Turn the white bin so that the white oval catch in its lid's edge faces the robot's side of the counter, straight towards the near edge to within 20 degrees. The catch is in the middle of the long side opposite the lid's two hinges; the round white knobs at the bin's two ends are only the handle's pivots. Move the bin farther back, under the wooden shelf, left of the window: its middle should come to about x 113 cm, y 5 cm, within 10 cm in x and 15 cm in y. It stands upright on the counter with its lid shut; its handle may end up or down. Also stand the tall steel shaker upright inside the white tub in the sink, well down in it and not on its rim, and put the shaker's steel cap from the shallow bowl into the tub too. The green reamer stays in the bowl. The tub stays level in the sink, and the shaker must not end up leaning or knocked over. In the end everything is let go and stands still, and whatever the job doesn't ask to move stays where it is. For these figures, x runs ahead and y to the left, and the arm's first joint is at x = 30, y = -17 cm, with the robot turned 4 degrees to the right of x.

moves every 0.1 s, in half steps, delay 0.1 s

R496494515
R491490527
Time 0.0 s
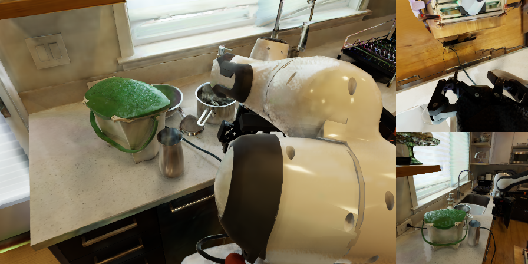C543 R528656393485598485402483486083e530556288

R478474567504500498491
R467460605506500497491
R452446647508502497484
R443440674508502497492
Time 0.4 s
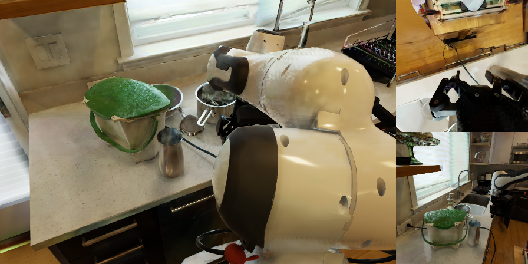C543 R526652400486598488402484484073e529556293

R435446689507502495484
R429454694507502495492
R419470691505502495490
R410482688505502495500
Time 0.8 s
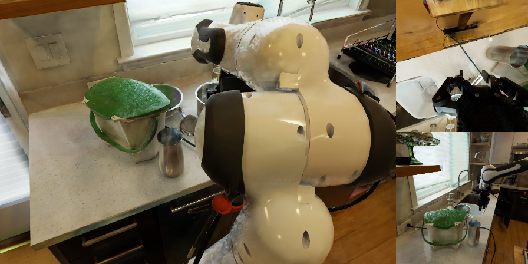C543 R517644425488599495402488483056e524556310

R397502682505502495500
R389516677505502495500
R378532668507504495500
R371542665509504495500
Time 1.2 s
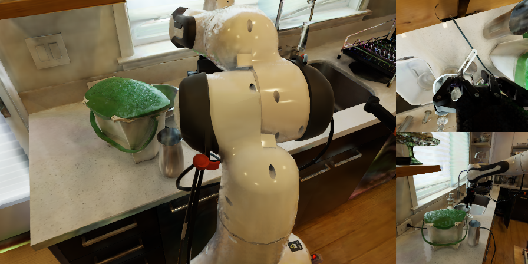C543 R502643449491600499402491482054e516561330

R366548655513504494500
R365548646515502494500
R376544620517502494500
R389540598517502492500
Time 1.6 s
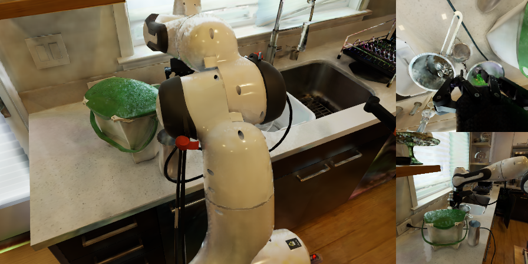C543 R482651468494600505402495482054e507571346

R420528570515502492500
R448516553511502493500
R476504535507504495500
R495498527506504497500
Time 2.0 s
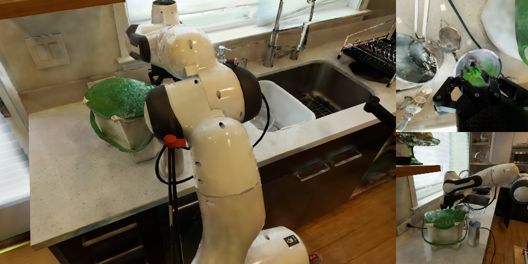C543 R468656477496599511402498482054e501578353

R504494520506502497500
R506496515
R506498513
R505498511
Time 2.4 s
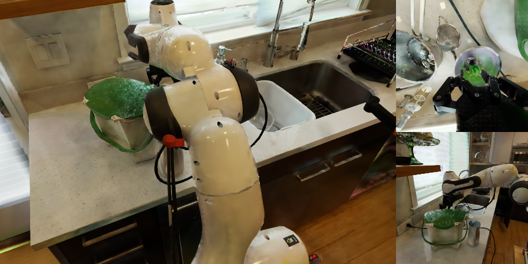C543 R467656478497599512402499482054e500579354

R505500509
R503500508
R501502506
R500502504
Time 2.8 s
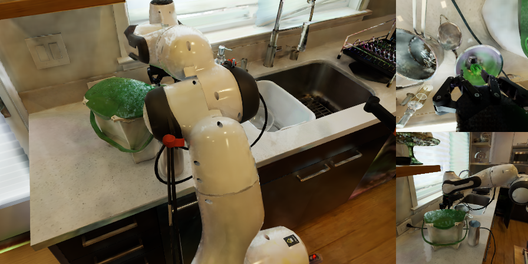C543 R468655479498599514402500483054e500579354

hold
hold
hold
hold
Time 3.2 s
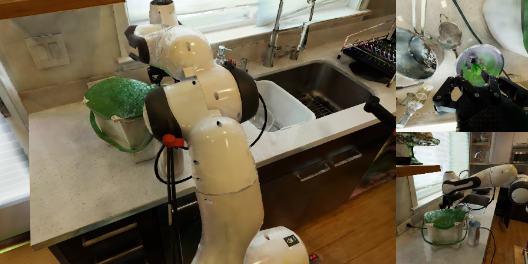C543 R468656480498599514401500483054e500579355

R498500498498494500500
R498502498498486500500
R498506498498464500500
R500508498498446500500
R500512498500422500500
R498514498500406500500
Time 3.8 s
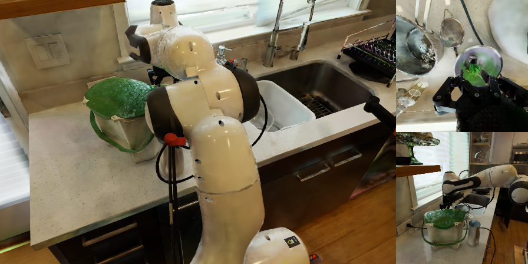C543 R468656480496599513406501467054e501580355

R496516497498396502495
R494518497498392502495
R490518497497390504493
R489520493495390505500
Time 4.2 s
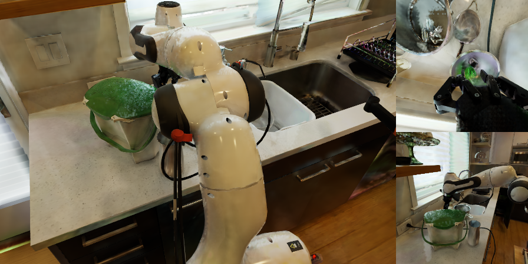C543 R468659480492599511433503426049e504581358

R487520492495392505495
R485520492495394505500
R483530492495404505500
R483540492495412505500
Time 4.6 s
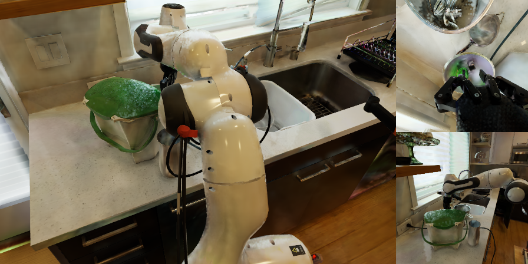C543 R468662480488599505480502402043e506584361

R481566492494440503500
R481588492496464502500
R481588492496480502500
R483582496498488502500
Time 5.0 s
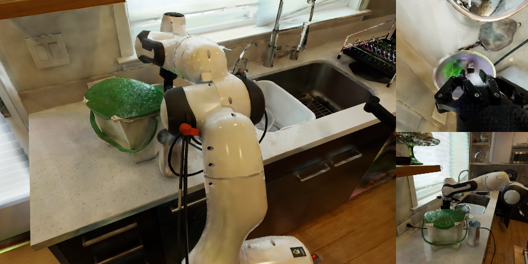C543 R466672480487599499507500400043e506589365

R487562494500490502500
R489546493500492500500
R493524491500492500500
R495510489502494500500
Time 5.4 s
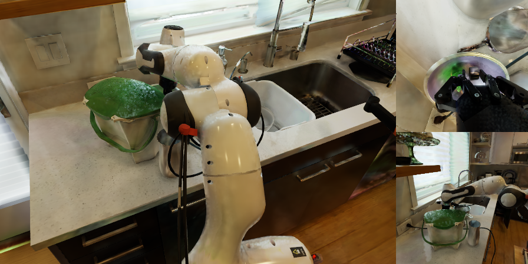C543 R464682480486599498509499400043e505593368

R495502491502494500500
R497500488502494500500
R496502486500494500500
R496502486500494500500
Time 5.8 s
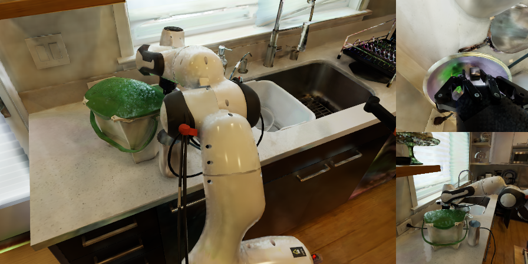C543 R464682481486599498509500400043e505594368

R498500486500494500460
R499498488500496500460
R501496490500498500460
R503494494500500500468
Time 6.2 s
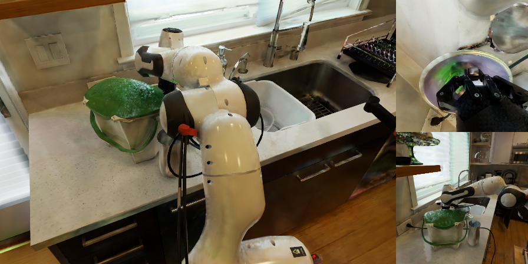C543 R463683480486599498512500401029e505593368

R503496496500500500473
R504498498500500500473
R502498500500502500473
hold
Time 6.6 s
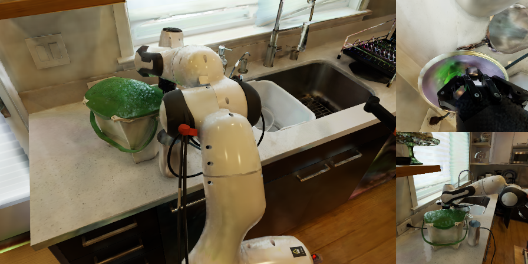C543 R464683479487599498512500401027e505592367

hold
R496500502
R496500502
R496500502
R496500502
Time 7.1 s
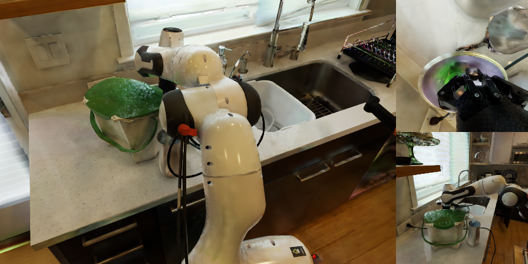C543 R464682479487599498512500401027e505592367

hold
hold
hold
hold
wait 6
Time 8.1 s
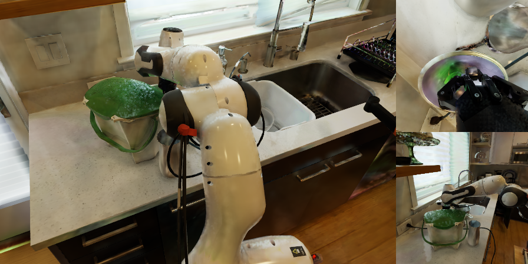C543 R464682479486599498511500401027e505592367

hold
R502486502
R504472501
R513430506500504502490
R523392505498508502490
R544356517501528508490
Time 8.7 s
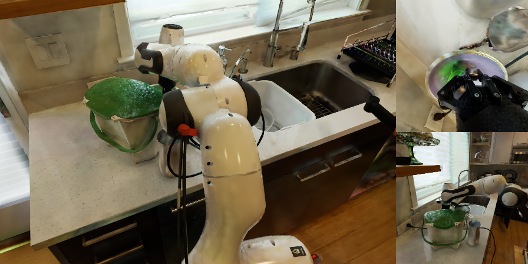C543 R464678481486599501510502401027e505591366

R562332531504546514490
R596344541504558518490
R622366545502562518490
R649406546500558516490
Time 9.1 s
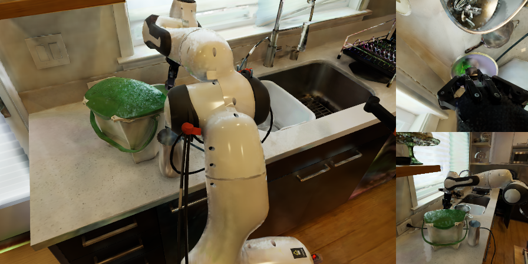C543 R473654488481598510487507401027e509587364

R665438546500552516490
R673468543500546514490
R675482543499540512490
R675496543501536512490
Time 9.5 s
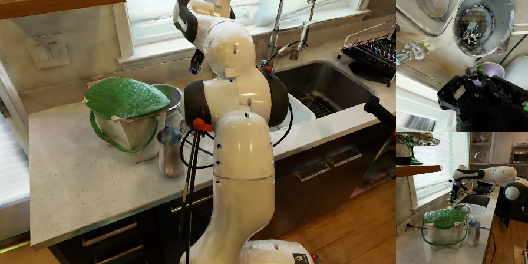C543 R499643496477596519459508409027e518586364

R673506547501534512490
R671524548501534512490
R671536549501534512490
R667560546503536512490
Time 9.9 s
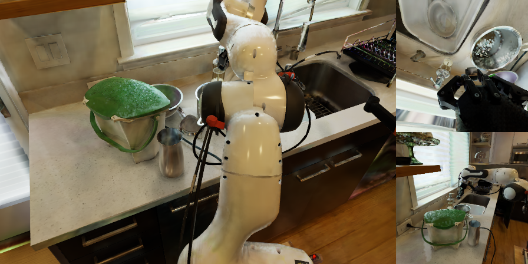C543 R527643503477594525442507419027e527590367

R663576545504538514490
R652602540506540513490
R642618537506540513490
R625640531507540511490
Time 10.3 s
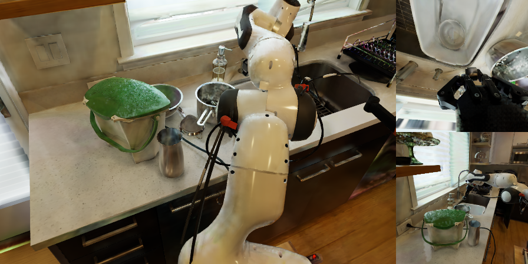C543 R552654508477592532427505432027e536599371

R612652525507538511490
R597662516505536511490
R588668509503534512490
R571662505503530510490
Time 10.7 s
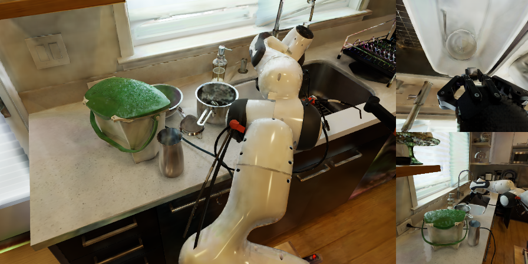C543 R569677512479590539415503448027e542608374

R557656505503524508490
R533652504503516506490
R515648506503510506490
R501636510505506505490
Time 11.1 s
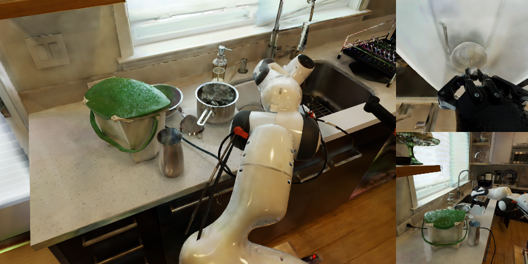C543 R578702511482589542409501458027e545620376

R496624513504504503490
R497600512504502503490
R501580510
R503558510506500503490
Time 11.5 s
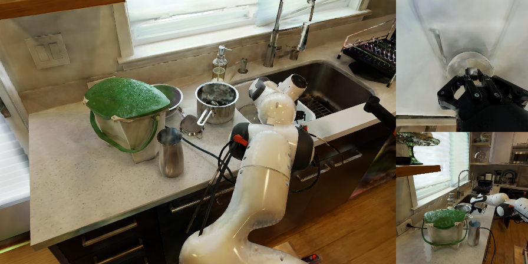C543 R576721511482589542408500461027e546631378

R505544507506500501490
R507526507
R507514505
R507506505
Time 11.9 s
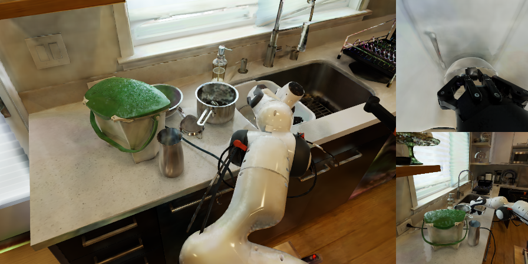C543 R576727512483589543408501461027e546637378

R504502503
R504502503
R504504501
R506504501
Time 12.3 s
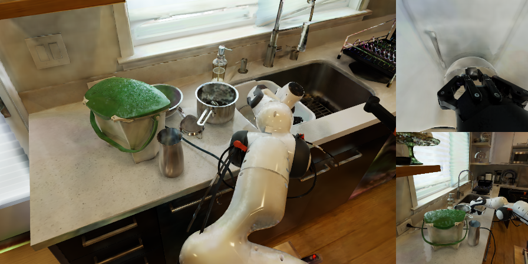C543 R576727512482588543408501461027e546638378

R506504499
R504504500
hold
hold
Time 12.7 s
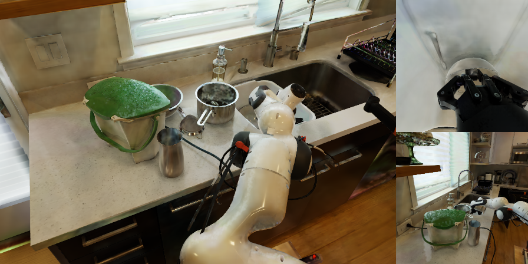C543 R577728512481588544408500461027e547639378

hold
hold
hold
hold
R500500498498500500514
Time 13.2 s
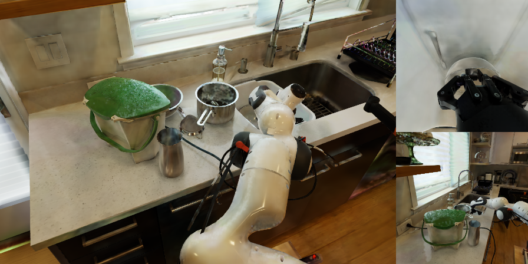C543 R577728512481588544408500461027e547639378

R500500498498500500511
R500500498498500500511
R500500498498500500506
hold
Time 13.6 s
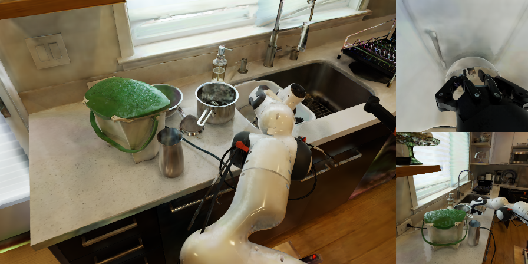C543 R577728513481588544408500461038e547639378

hold
hold
hold
hold
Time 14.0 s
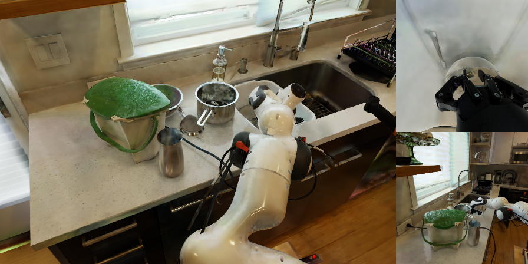C543 R577728513481588544408500461038e547639378

hold
hold
hold
hold
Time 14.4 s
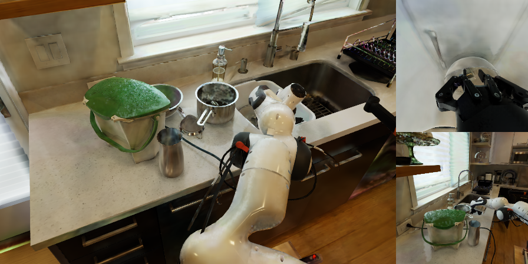C543 R577728512481588544408500460038e547640378

R502486500
R502470500
R500426498
R498384496
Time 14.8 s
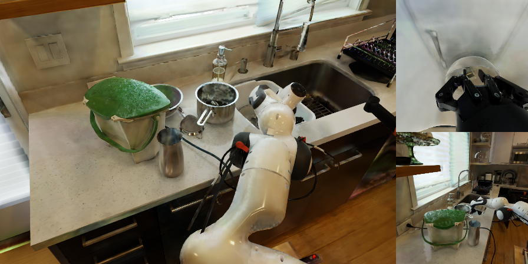C543 R577726513481588544408500461038e547638378

R491340479
R483316458494498501500
R467318413490500501500
R452332375486500502500
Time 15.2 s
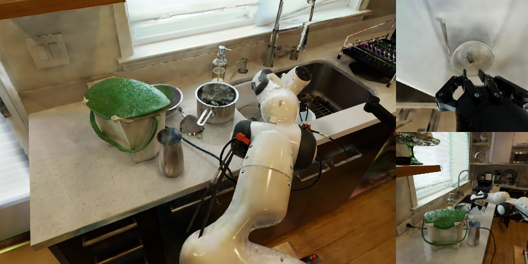C543 R578705516482586547408502461038e546625376

R437362330482502500500
R424396294478504503500
R412442259474504503500
R403482232470506504500
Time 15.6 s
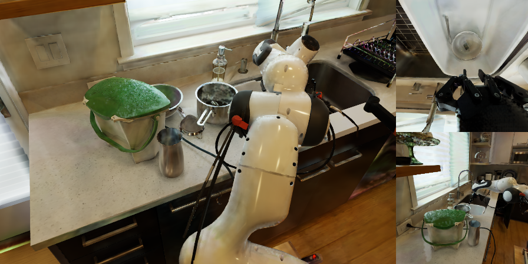C543 R574672508483586548408504461038e541596368

R393498221468506502500
R385498218470506502500
R371496222470506502500
R367492234474506501500
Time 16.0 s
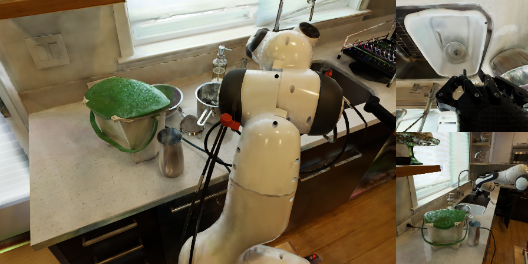C543 R563660484484590541407500462038e533573350

R364474259480504498500
R361446289486504498500
R356432310490504497500
R351430321490504499500
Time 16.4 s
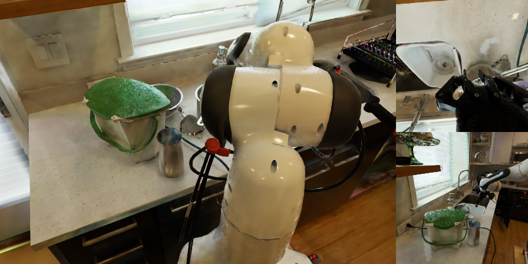C543 R544656455485594530406496466038e526560326

R348436327490502497500
R349442333490502497500
R350448341490502497500
R350452347492504497500
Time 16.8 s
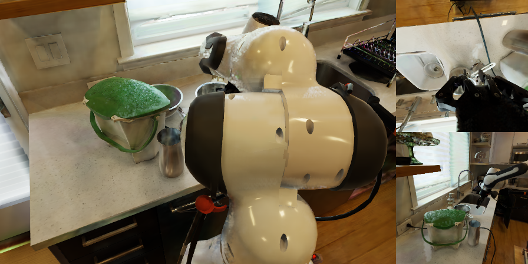C543 R522645435485596523406494468038e521555304

R355458355491504495500
R358462360491504495500
R378472376491502495500
R396478394493502495500
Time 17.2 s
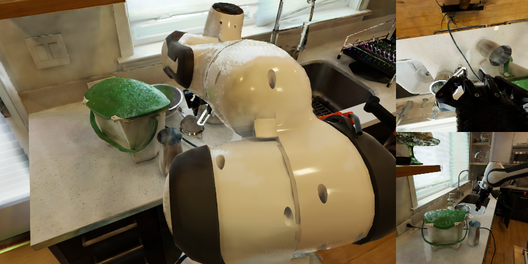C543 R498636417486598518405492470038e518556288

R430490420496502497500
R454498439
R477508459
R490514471
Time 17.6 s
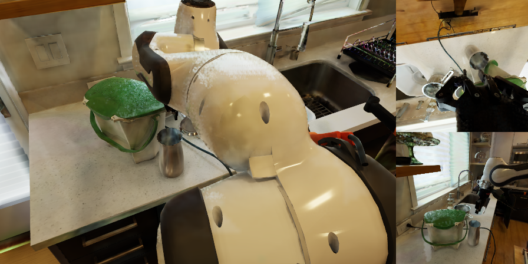C543 R487632408488598515404493472038e517557280

R495516476
R495516478
R495514478
R495514478
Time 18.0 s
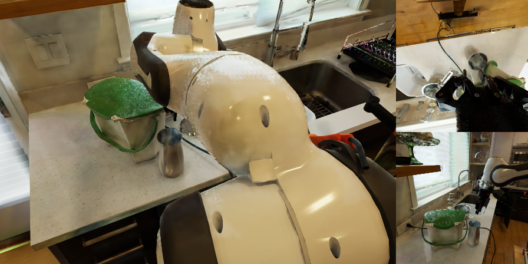C543 R486632407489598515404493472038e517558279

R496510482
R496506486
R495502495
hold
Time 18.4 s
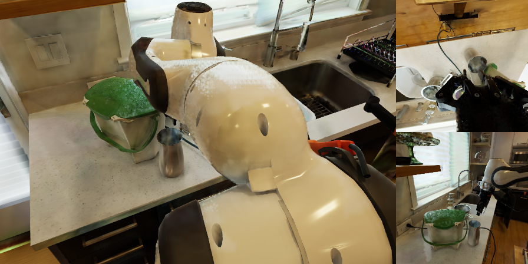C543 R486633404489598514404494472038e517558277

R497500504
R499500508
R499500508
R501500508
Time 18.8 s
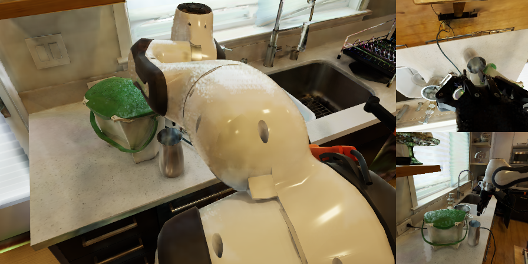C543 R486633404489598515404493472038e517558276

R501500506
R500502504
R500502504
R502502504
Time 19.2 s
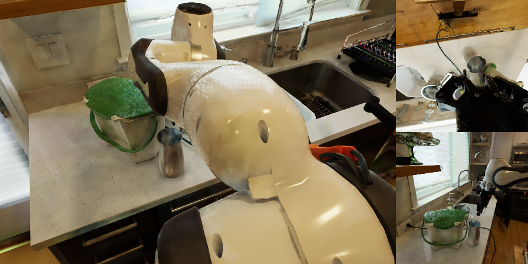C543 R486633404488598515404493471038e517558276

hold
hold
hold
hold
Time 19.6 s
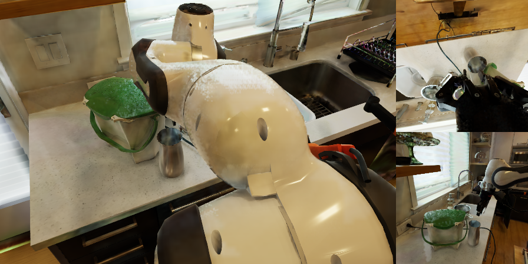C543 R486634404488598515404493471038e517558277

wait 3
R502508502
R504518503
R505548505
R503576508
R501594508
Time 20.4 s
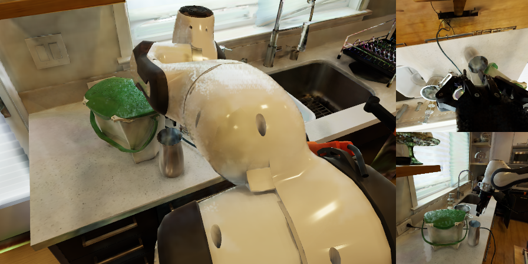C543 R486636405488598516404493471038e517558278

R495600507
R491584505
R490568503
R490548499
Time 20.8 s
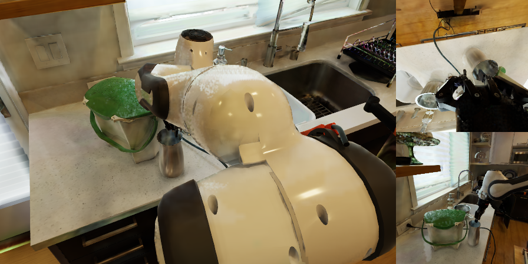C543 R486649407488598515404493472038e516557283

R492536497
R491524495
R493514493
R493508493
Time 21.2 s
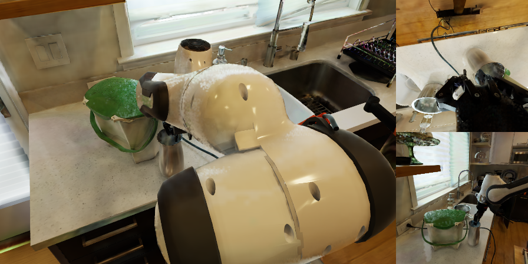C543 R486654408488598515404493472038e516556286

R493506493
R493506493500498500462
R493506491500498500462
R495504493500498500464
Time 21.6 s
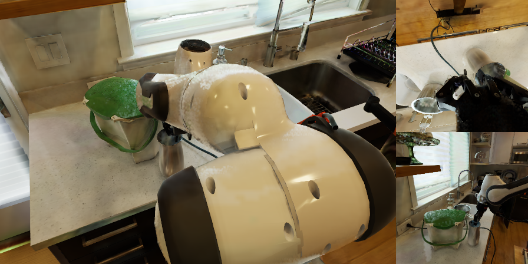C543 R486655408488598515404493472031e516556286

R497502494500500500474
R500500496500500500483
R502498498500500500492
R502500498500500500492
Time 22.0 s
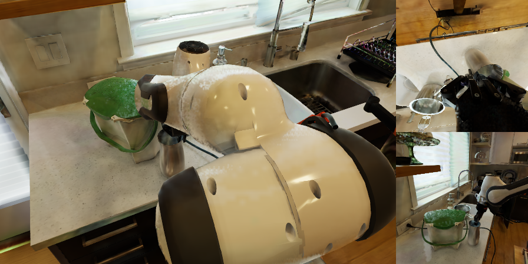C543 R485655408488598515405493471008e516556286

R502500498500500500492
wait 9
R502484500
R502468500
R522432499500502500492
R542396499
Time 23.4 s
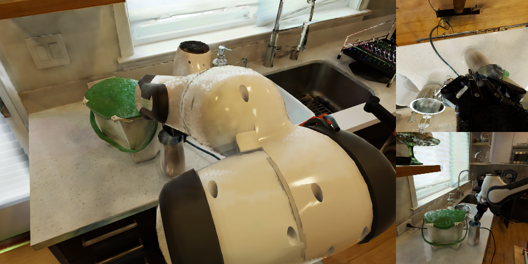C543 R485655407488598515404493471008e517556285

R593382499498504498492
R639382501500508498492
R674398509500510496492
R691412517497510494492
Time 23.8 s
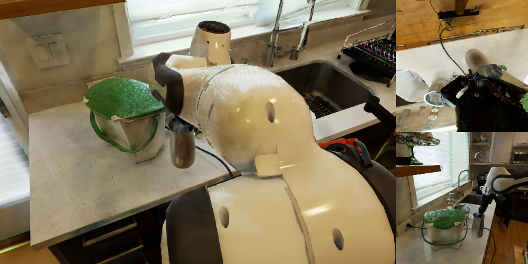C543 R498641407487598516404491474008e518558279

R688432541497510494492
R681446566495508495492
R671466598493508495492
R664482623491506495492
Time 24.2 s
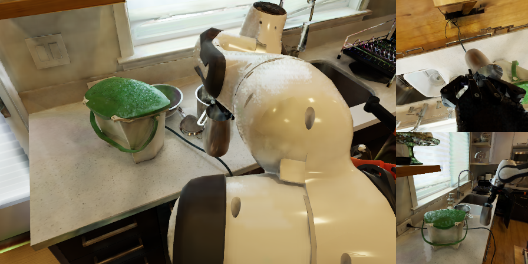C543 R525632411487597519403491479008e520557280

R657496646491506493492
R653506661491506493492
R646514671491506493492
R641518680491506495492
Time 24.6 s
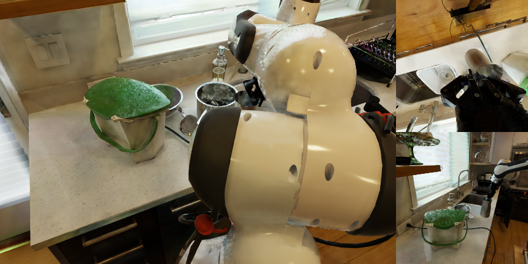C543 R546632427489598519402492482008e524555300

R634524685494506497492
R630530686494506499492
R625542682494506501492
R621552679494506501492
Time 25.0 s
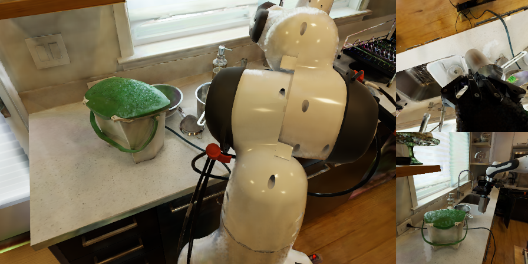C543 R565637450491598519401494486008e528560326

R614574671494506501492
R605594666494506501492
R580628641494508501492
R559656620494510501492
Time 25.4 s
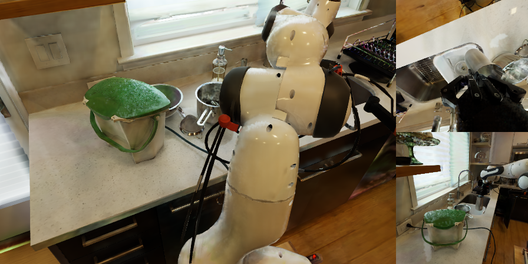C543 R581648472492598519401494491008e535574350

R535668590496510502492
R525668573498510502492
R517660554500510502492
R513652541502508502492
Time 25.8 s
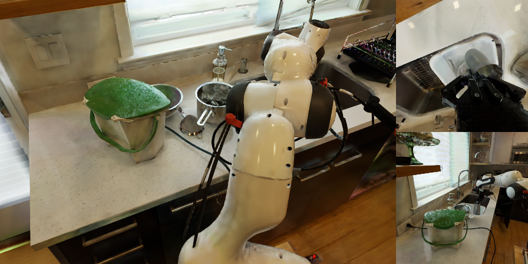C543 R586674482493598516400494493008e540590364

R510638531502508502492
R507630523502506502492
R504608520502506504492
R504590516502504504492
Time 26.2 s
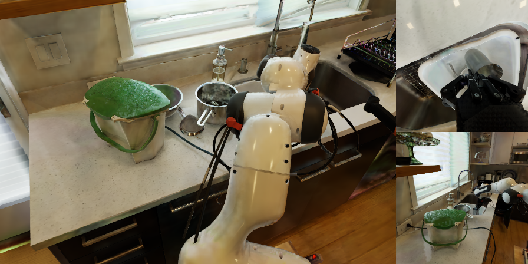C543 R587696485494599516400495495008e541599370

R504570514502504504492
R504558514
R502544514
R502534516
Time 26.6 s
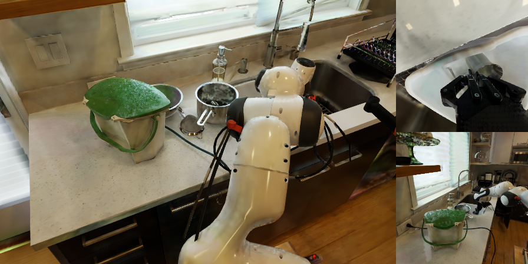C543 R587707485495599515400495497008e542604372

R502526516
R502522516505500505492
R502516516505500505492
R502512516
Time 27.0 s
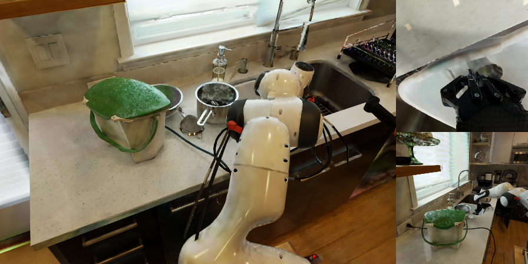C543 R587710485494599516400495497008e542606373

R504510514
R502508514
R502508514
R502508514
R503508512
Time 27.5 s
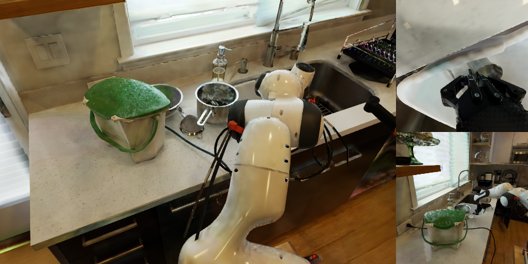C543 R587711485494598516400494497008e543606373

R503508510
R501506506
R498506502
R496506499
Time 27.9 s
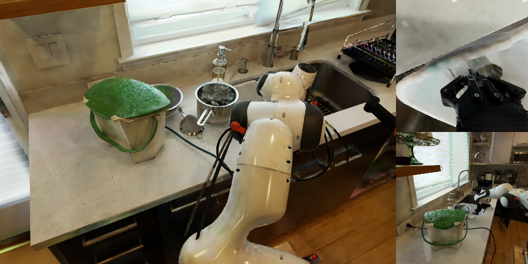C543 R588711487492598518400493497008e544608373

R496506497
R497506494
R497506494
R497506494496500500520
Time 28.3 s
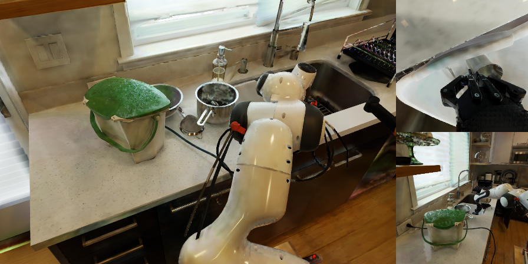C543 R588711487493598518400493497008e544608373

R497506494496500500520
R497506494496500500520
R498500496498500498511
R500476498
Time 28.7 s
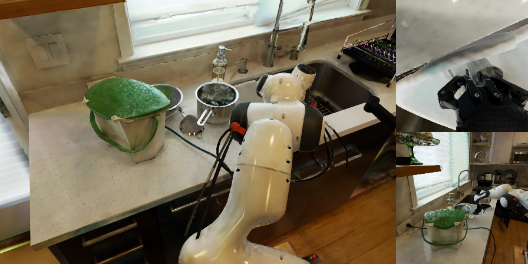C543 R587713487492598517400493497026e544609374

R502458498
R503414494
R502376486498500500500
R486336465497488510515
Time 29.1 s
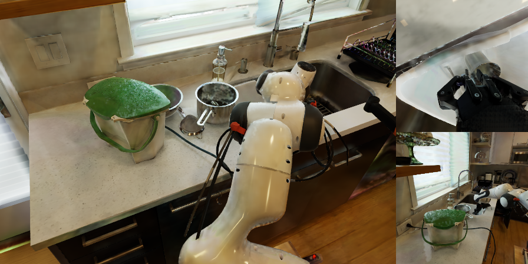C543 R587708488492598518400492496027e544607373

R467314446496474521515
R440316421497464529526
R418328405498458536517
R396352390500462534516
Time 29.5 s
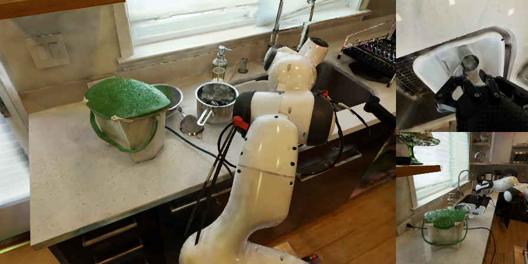C543 R582683484481597515403483484045e544596367

R378372380500466530511
R365386371499470526500
R356392364499474522500
R356398359498478520500
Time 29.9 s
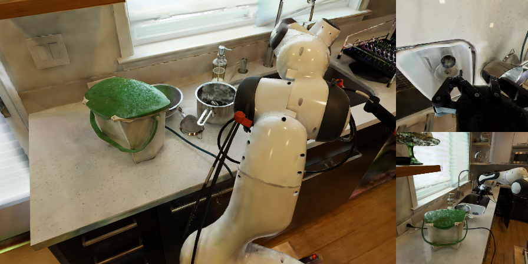C543 R567663472464593510411468467058e542582357

R357400352500480518500
R355408351500480518500
R352414349500480516500
R349426351500480516500
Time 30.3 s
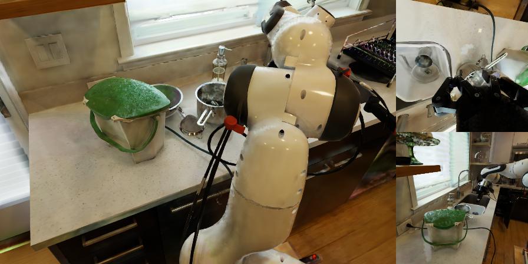C543 R546647456453588504419459457058e535568343

R345436354500480518500
R341450356502480518500
R340464359502480518500
R336484365502480520500
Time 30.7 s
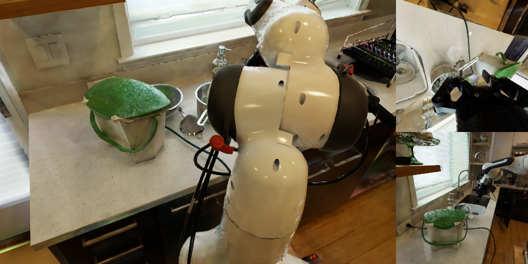C543 R522636440445583497430452448058e528560328

R335498367500478520500
R338514375500478520500
R340524381500478520500
R364526396502482518500
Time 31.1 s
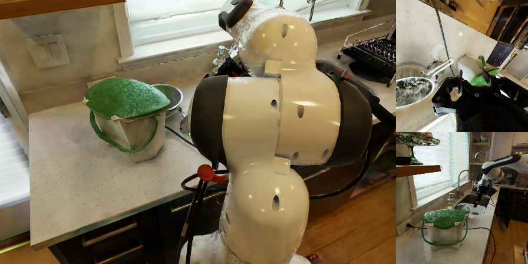C543 R496633424436576489443444440058e522556316

R386526411504486514500
R423522435505492509500
R452518454505496505500
R478516470
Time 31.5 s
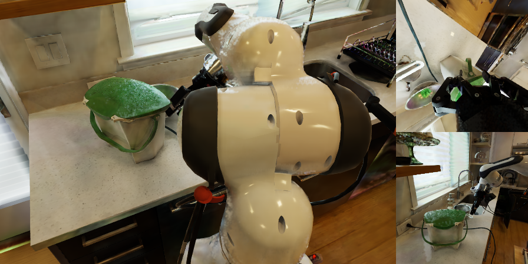C543 R477635413432570480455438435058e520555311

R494512481506504499500
R502512486506506497500
R503510490506506497500
R503510490506506497500
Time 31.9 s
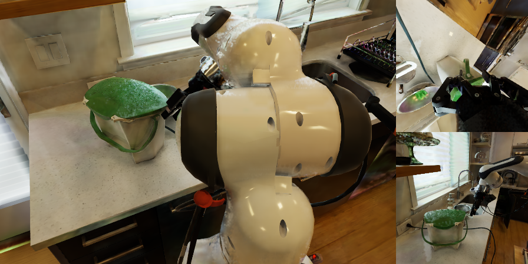C543 R475636411431569479457438434058e519555310

R503510490506506497500
R503510488504506498500
R501506490
R499504492
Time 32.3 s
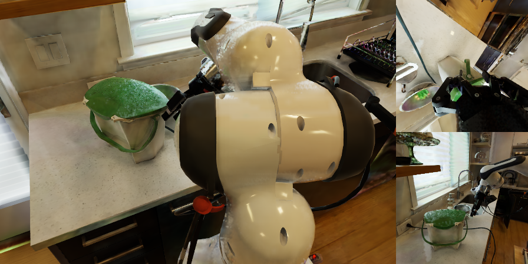C543 R476637410431570482455440434058e519555308

hold
hold
R500500504
R501500506
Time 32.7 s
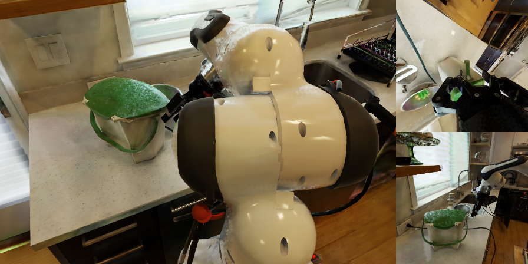C543 R476637409431571483454440434058e519555306

R501500506
R501500506
R501500506
R501500506
R501500506
R501500506
R501498506
R500498504
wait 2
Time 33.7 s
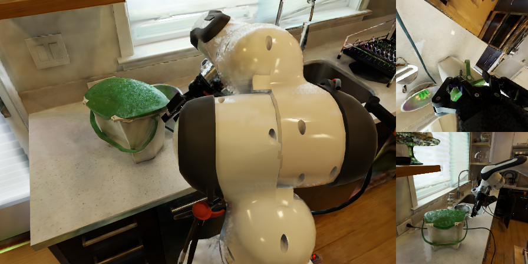C543 R476637410431571483454440434058e519555306

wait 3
R486508502
R472518505
R448542502
R426564501
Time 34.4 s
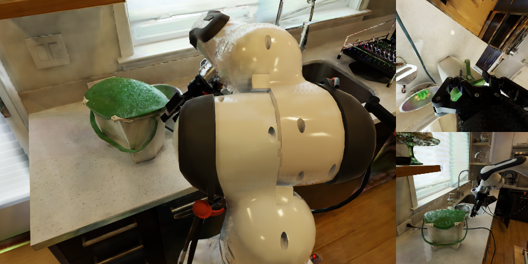C543 R474638410431570483455440434058e519555308

R425572493
R434572486
R454558484
R470542486
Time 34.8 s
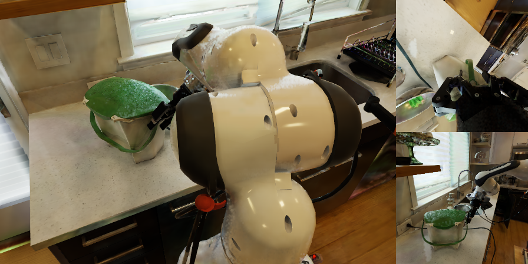C543 R463647410431570482455439434058e518556311

R485526490
R493516491
R499510492
R499508492
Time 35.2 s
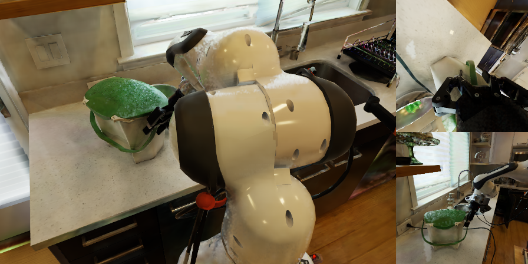C543 R460650410431570482455439435058e517556313

R499508492504504500460
R499508492504504500460
R501508490502502500460
R501504490502500500460
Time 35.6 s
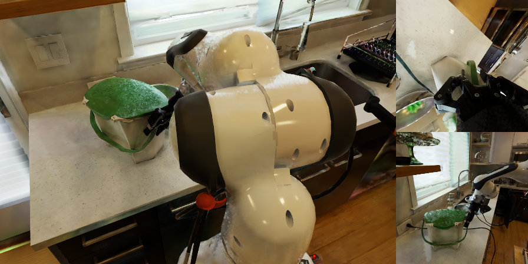C543 R460651410431570483454439436042e517556312

R501498492502500500462
R501496496502500500471
R502500498502500500480
R502500500502500500480
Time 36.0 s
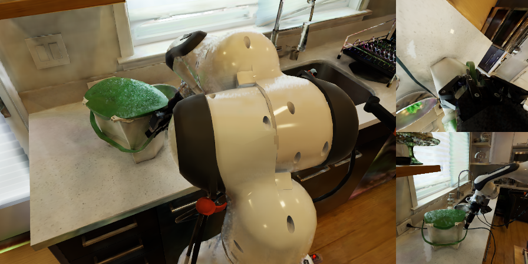C543 R460651409431570483454439435019e517555311

R502500502502498500481
hold
hold
hold
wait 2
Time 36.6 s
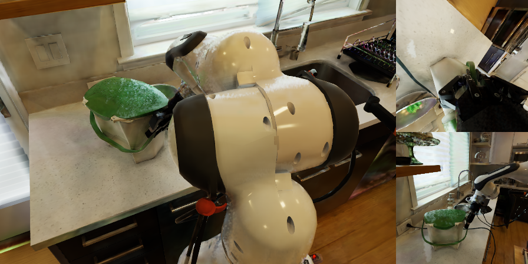C543 R460651409431570484454440435019e517555311

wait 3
R500494504498500496490
R497488508497500494490
R486470514493502489490
R472452520490502485490
R445442513486512484490
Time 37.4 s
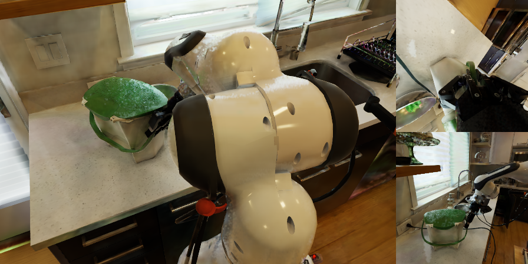C543 R459650409432571483454441434019e517555310

R424440501484522486490
R409452483487532490490
R404464470489538491490
R398474460491544495490
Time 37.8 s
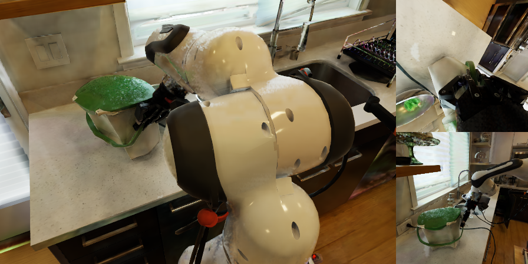C543 R450644409436575486444441441019e515555308

R399482452494548499490
R401488452494550501490
R404490453494552503490
R405490461494552503490
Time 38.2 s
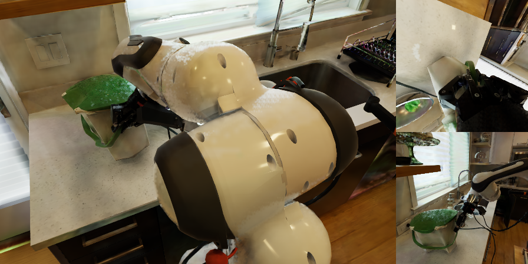C543 R434643404436577499432442455019e514555299

R405490467495552505490
R408490475495552505490
R409490483495552505490
R412488491493550505490
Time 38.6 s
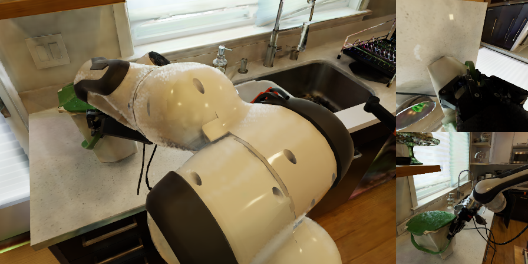C543 R421643400438577515423443472019e512556292

R415488496493548507490
R422490506493542507490
R427492513495538505490
R432490520493534505490
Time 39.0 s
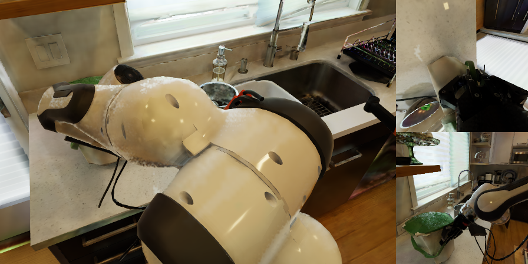C543 R410643398442576529419443489019e509556291

R435490526493534507490
R435488532493532507490
R438490534493532507490
R438490536493532507490
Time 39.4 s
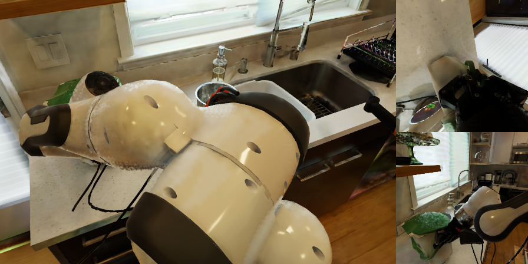C543 R403643400447576537418443500019e505557293

R440488536493530509490
R442488535493530509490
R444486537491530509490
R444486539491532509490
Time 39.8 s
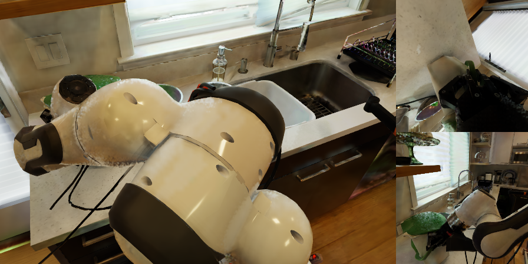C543 R396643403453576545418443511019e499558297

R445484543493534509490
R444484549493538509490
R442482555495542507490
R441484564495548505490
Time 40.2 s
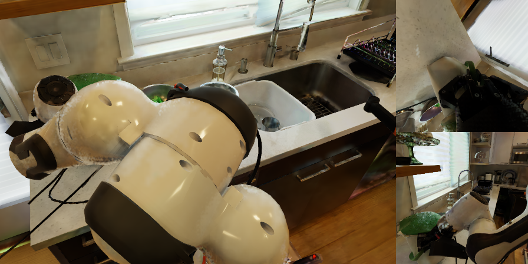C543 R388643407457575549423441522019e491560299

R438486572496552500490
R438486582496554500490
R435486591498556502490
R436486599500558502490
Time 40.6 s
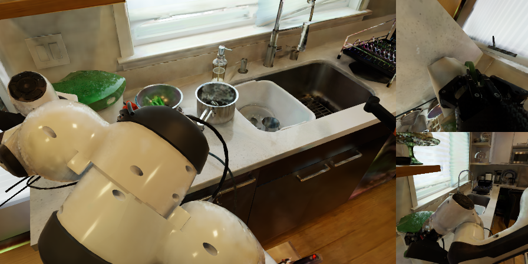C543 R382643416467576556429441538019e477568297

R436484603500558502490
R438482604500556504490
R438478604500552504490
R441478598501546506490
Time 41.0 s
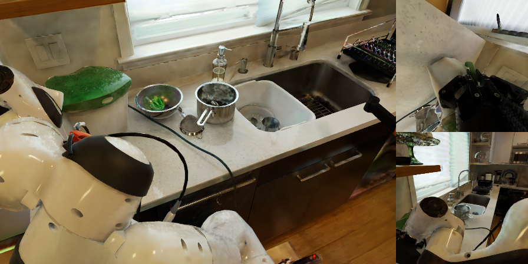C543 R376644429483576562440442555019e461582298

R444476589501542506490
R450474583501538506490
R453470576501536506490
R455468564499530508490
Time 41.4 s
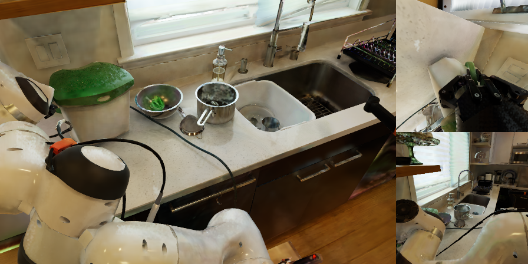C543 R373646442496576565451442565019e451595307

R458466555499526508490
R462464539499520508490
R465462524499514510490
R469462510499510510490
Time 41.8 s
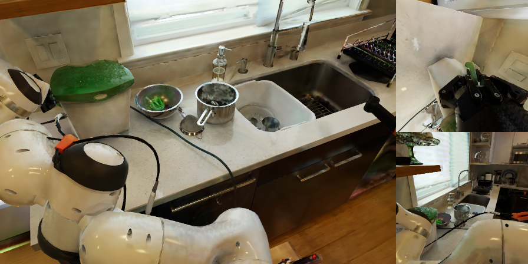C543 R371647450504576565458442570019e448604318

R472460499499506510490
R473458493499506510490
R477456491497504510490
R477454491497504512490
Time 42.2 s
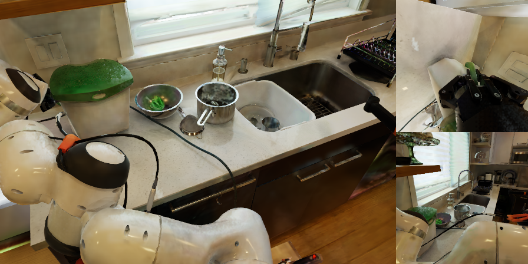C543 R370648452506575566458442570019e448607322

R479454491497504512490
R479456491499504510490
R480462488499502508490
R485468490
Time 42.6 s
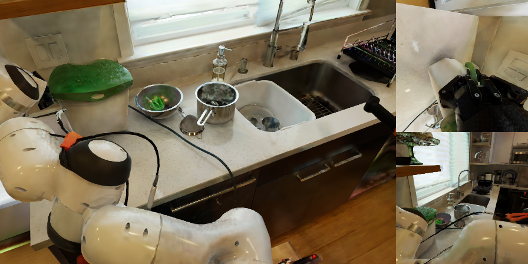C543 R368645452505576565462441572019e448607323

R491476493
R500486500
R504494503
R507500505
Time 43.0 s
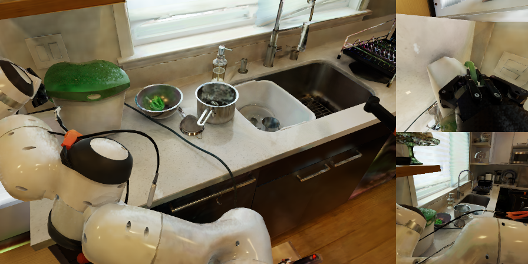C543 R366642451503576564464441572019e449607324

R506502503
R504504503
R504504503
R498514498501498496490
R493522495503498494490
R485536490505500491490
R478548485507500491490
R472556483507500489490
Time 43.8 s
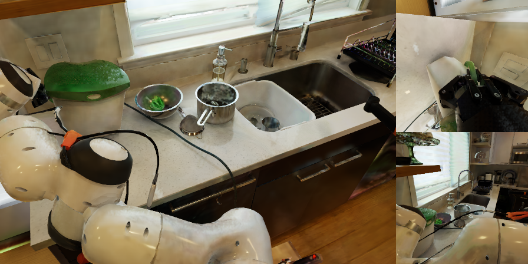C543 R366642450503576565462441571019e448607324

R470560482507502491490
R476552487507504493490
R483544490505504495490
R491534493503504496490
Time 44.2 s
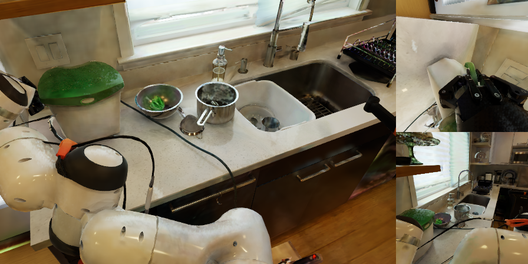C543 R362648448505574567459440569019e447611323

R498526496
R500520498502504498533
R502518500500504498533
R502518500500504498533
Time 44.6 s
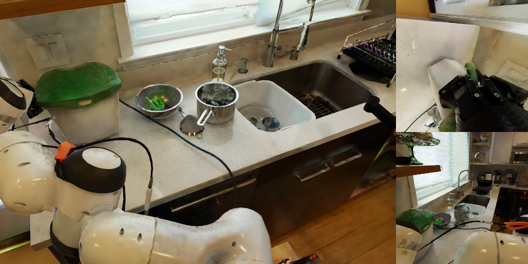C543 R360650447506573568458440568019e446613323

R500516500502504500525
R498514500502504500517
R500512500502502498508
R500506502
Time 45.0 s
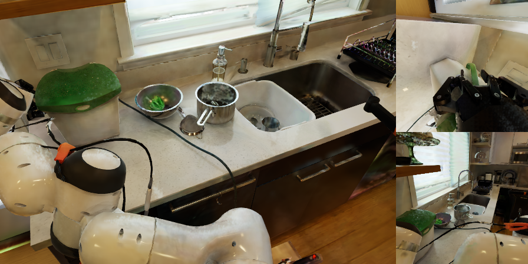C543 R361651447507574567459440569052e446614323

hold
R500496502
R500494500
R500496498
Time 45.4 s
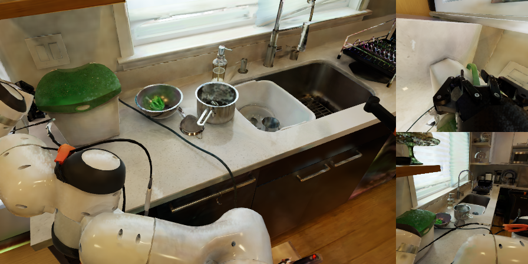C543 R361652447508573568459440569052e446615324

hold
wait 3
R497492488
R495482478
R488456449
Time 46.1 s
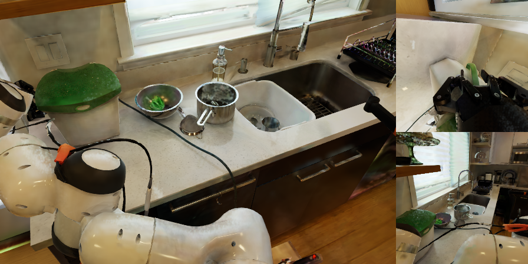C543 R361651447508573568459440569052e446614323

R484434421
R494422386498502502509
R509422362496502502509
R528438364494502503514
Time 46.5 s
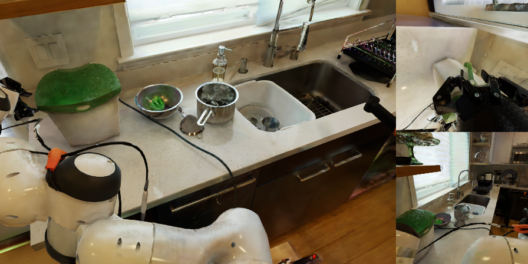C543 R357642437508571570458438567057e446611317

R541460374492502501507
R545484408490502501508
R545500438492502501500
R539510469492502501500
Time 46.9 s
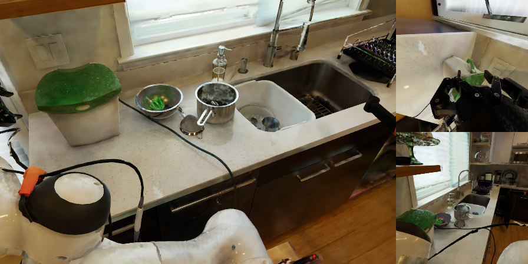C543 R358632420508571570459438567069e447603300

R531514488494500501500
R522514497
R516512500
R510510497
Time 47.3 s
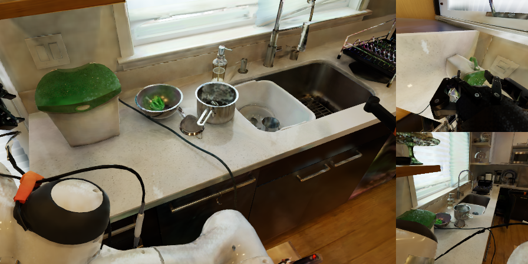C543 R361633417509572569460439569069e448601296

R507508495
R505506495
R503506496
R502504498
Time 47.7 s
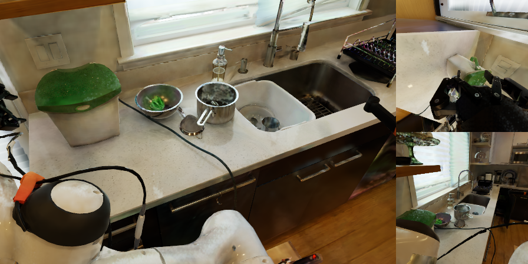C543 R362633417508572569460439569069e448600295

hold
hold
R496502502
R496502502
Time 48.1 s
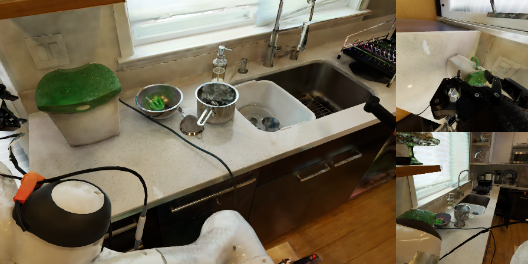C543 R363633417508573568459440569069e449600294

hold
hold
hold
hold
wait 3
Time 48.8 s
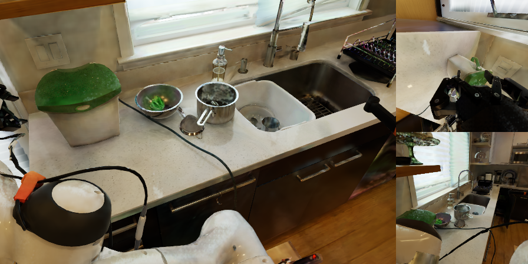C543 R363634417507573568459440569069e449600294

R496498499
R496498499
hold
hold
hold
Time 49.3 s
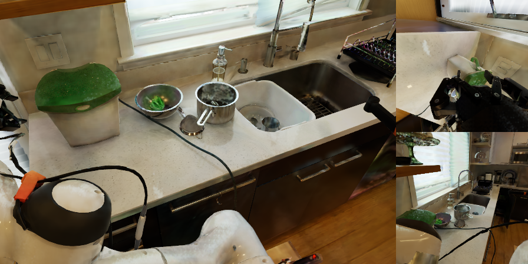C543 R362634417507573568459440569069e449600295

hold
hold
hold
hold
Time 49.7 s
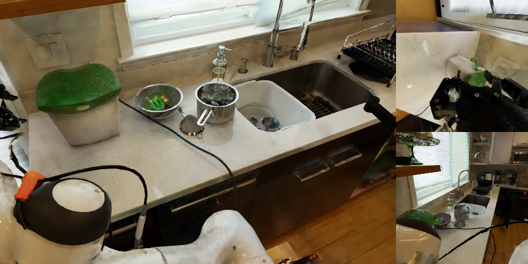C543 R362634417507573568459440569069e448600295

hold
hold
hold
hold
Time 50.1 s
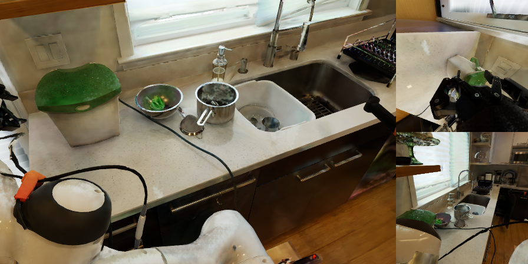C543 R362634417507573568459440569069e448600295

hold
hold
hold
hold
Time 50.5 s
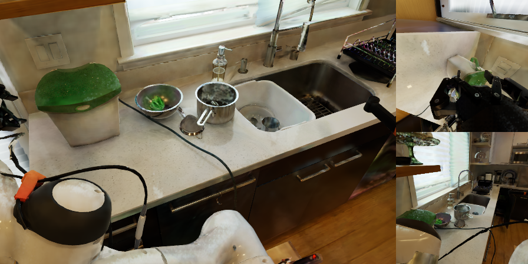C543 R362634417507573568459440569069e448600295

done
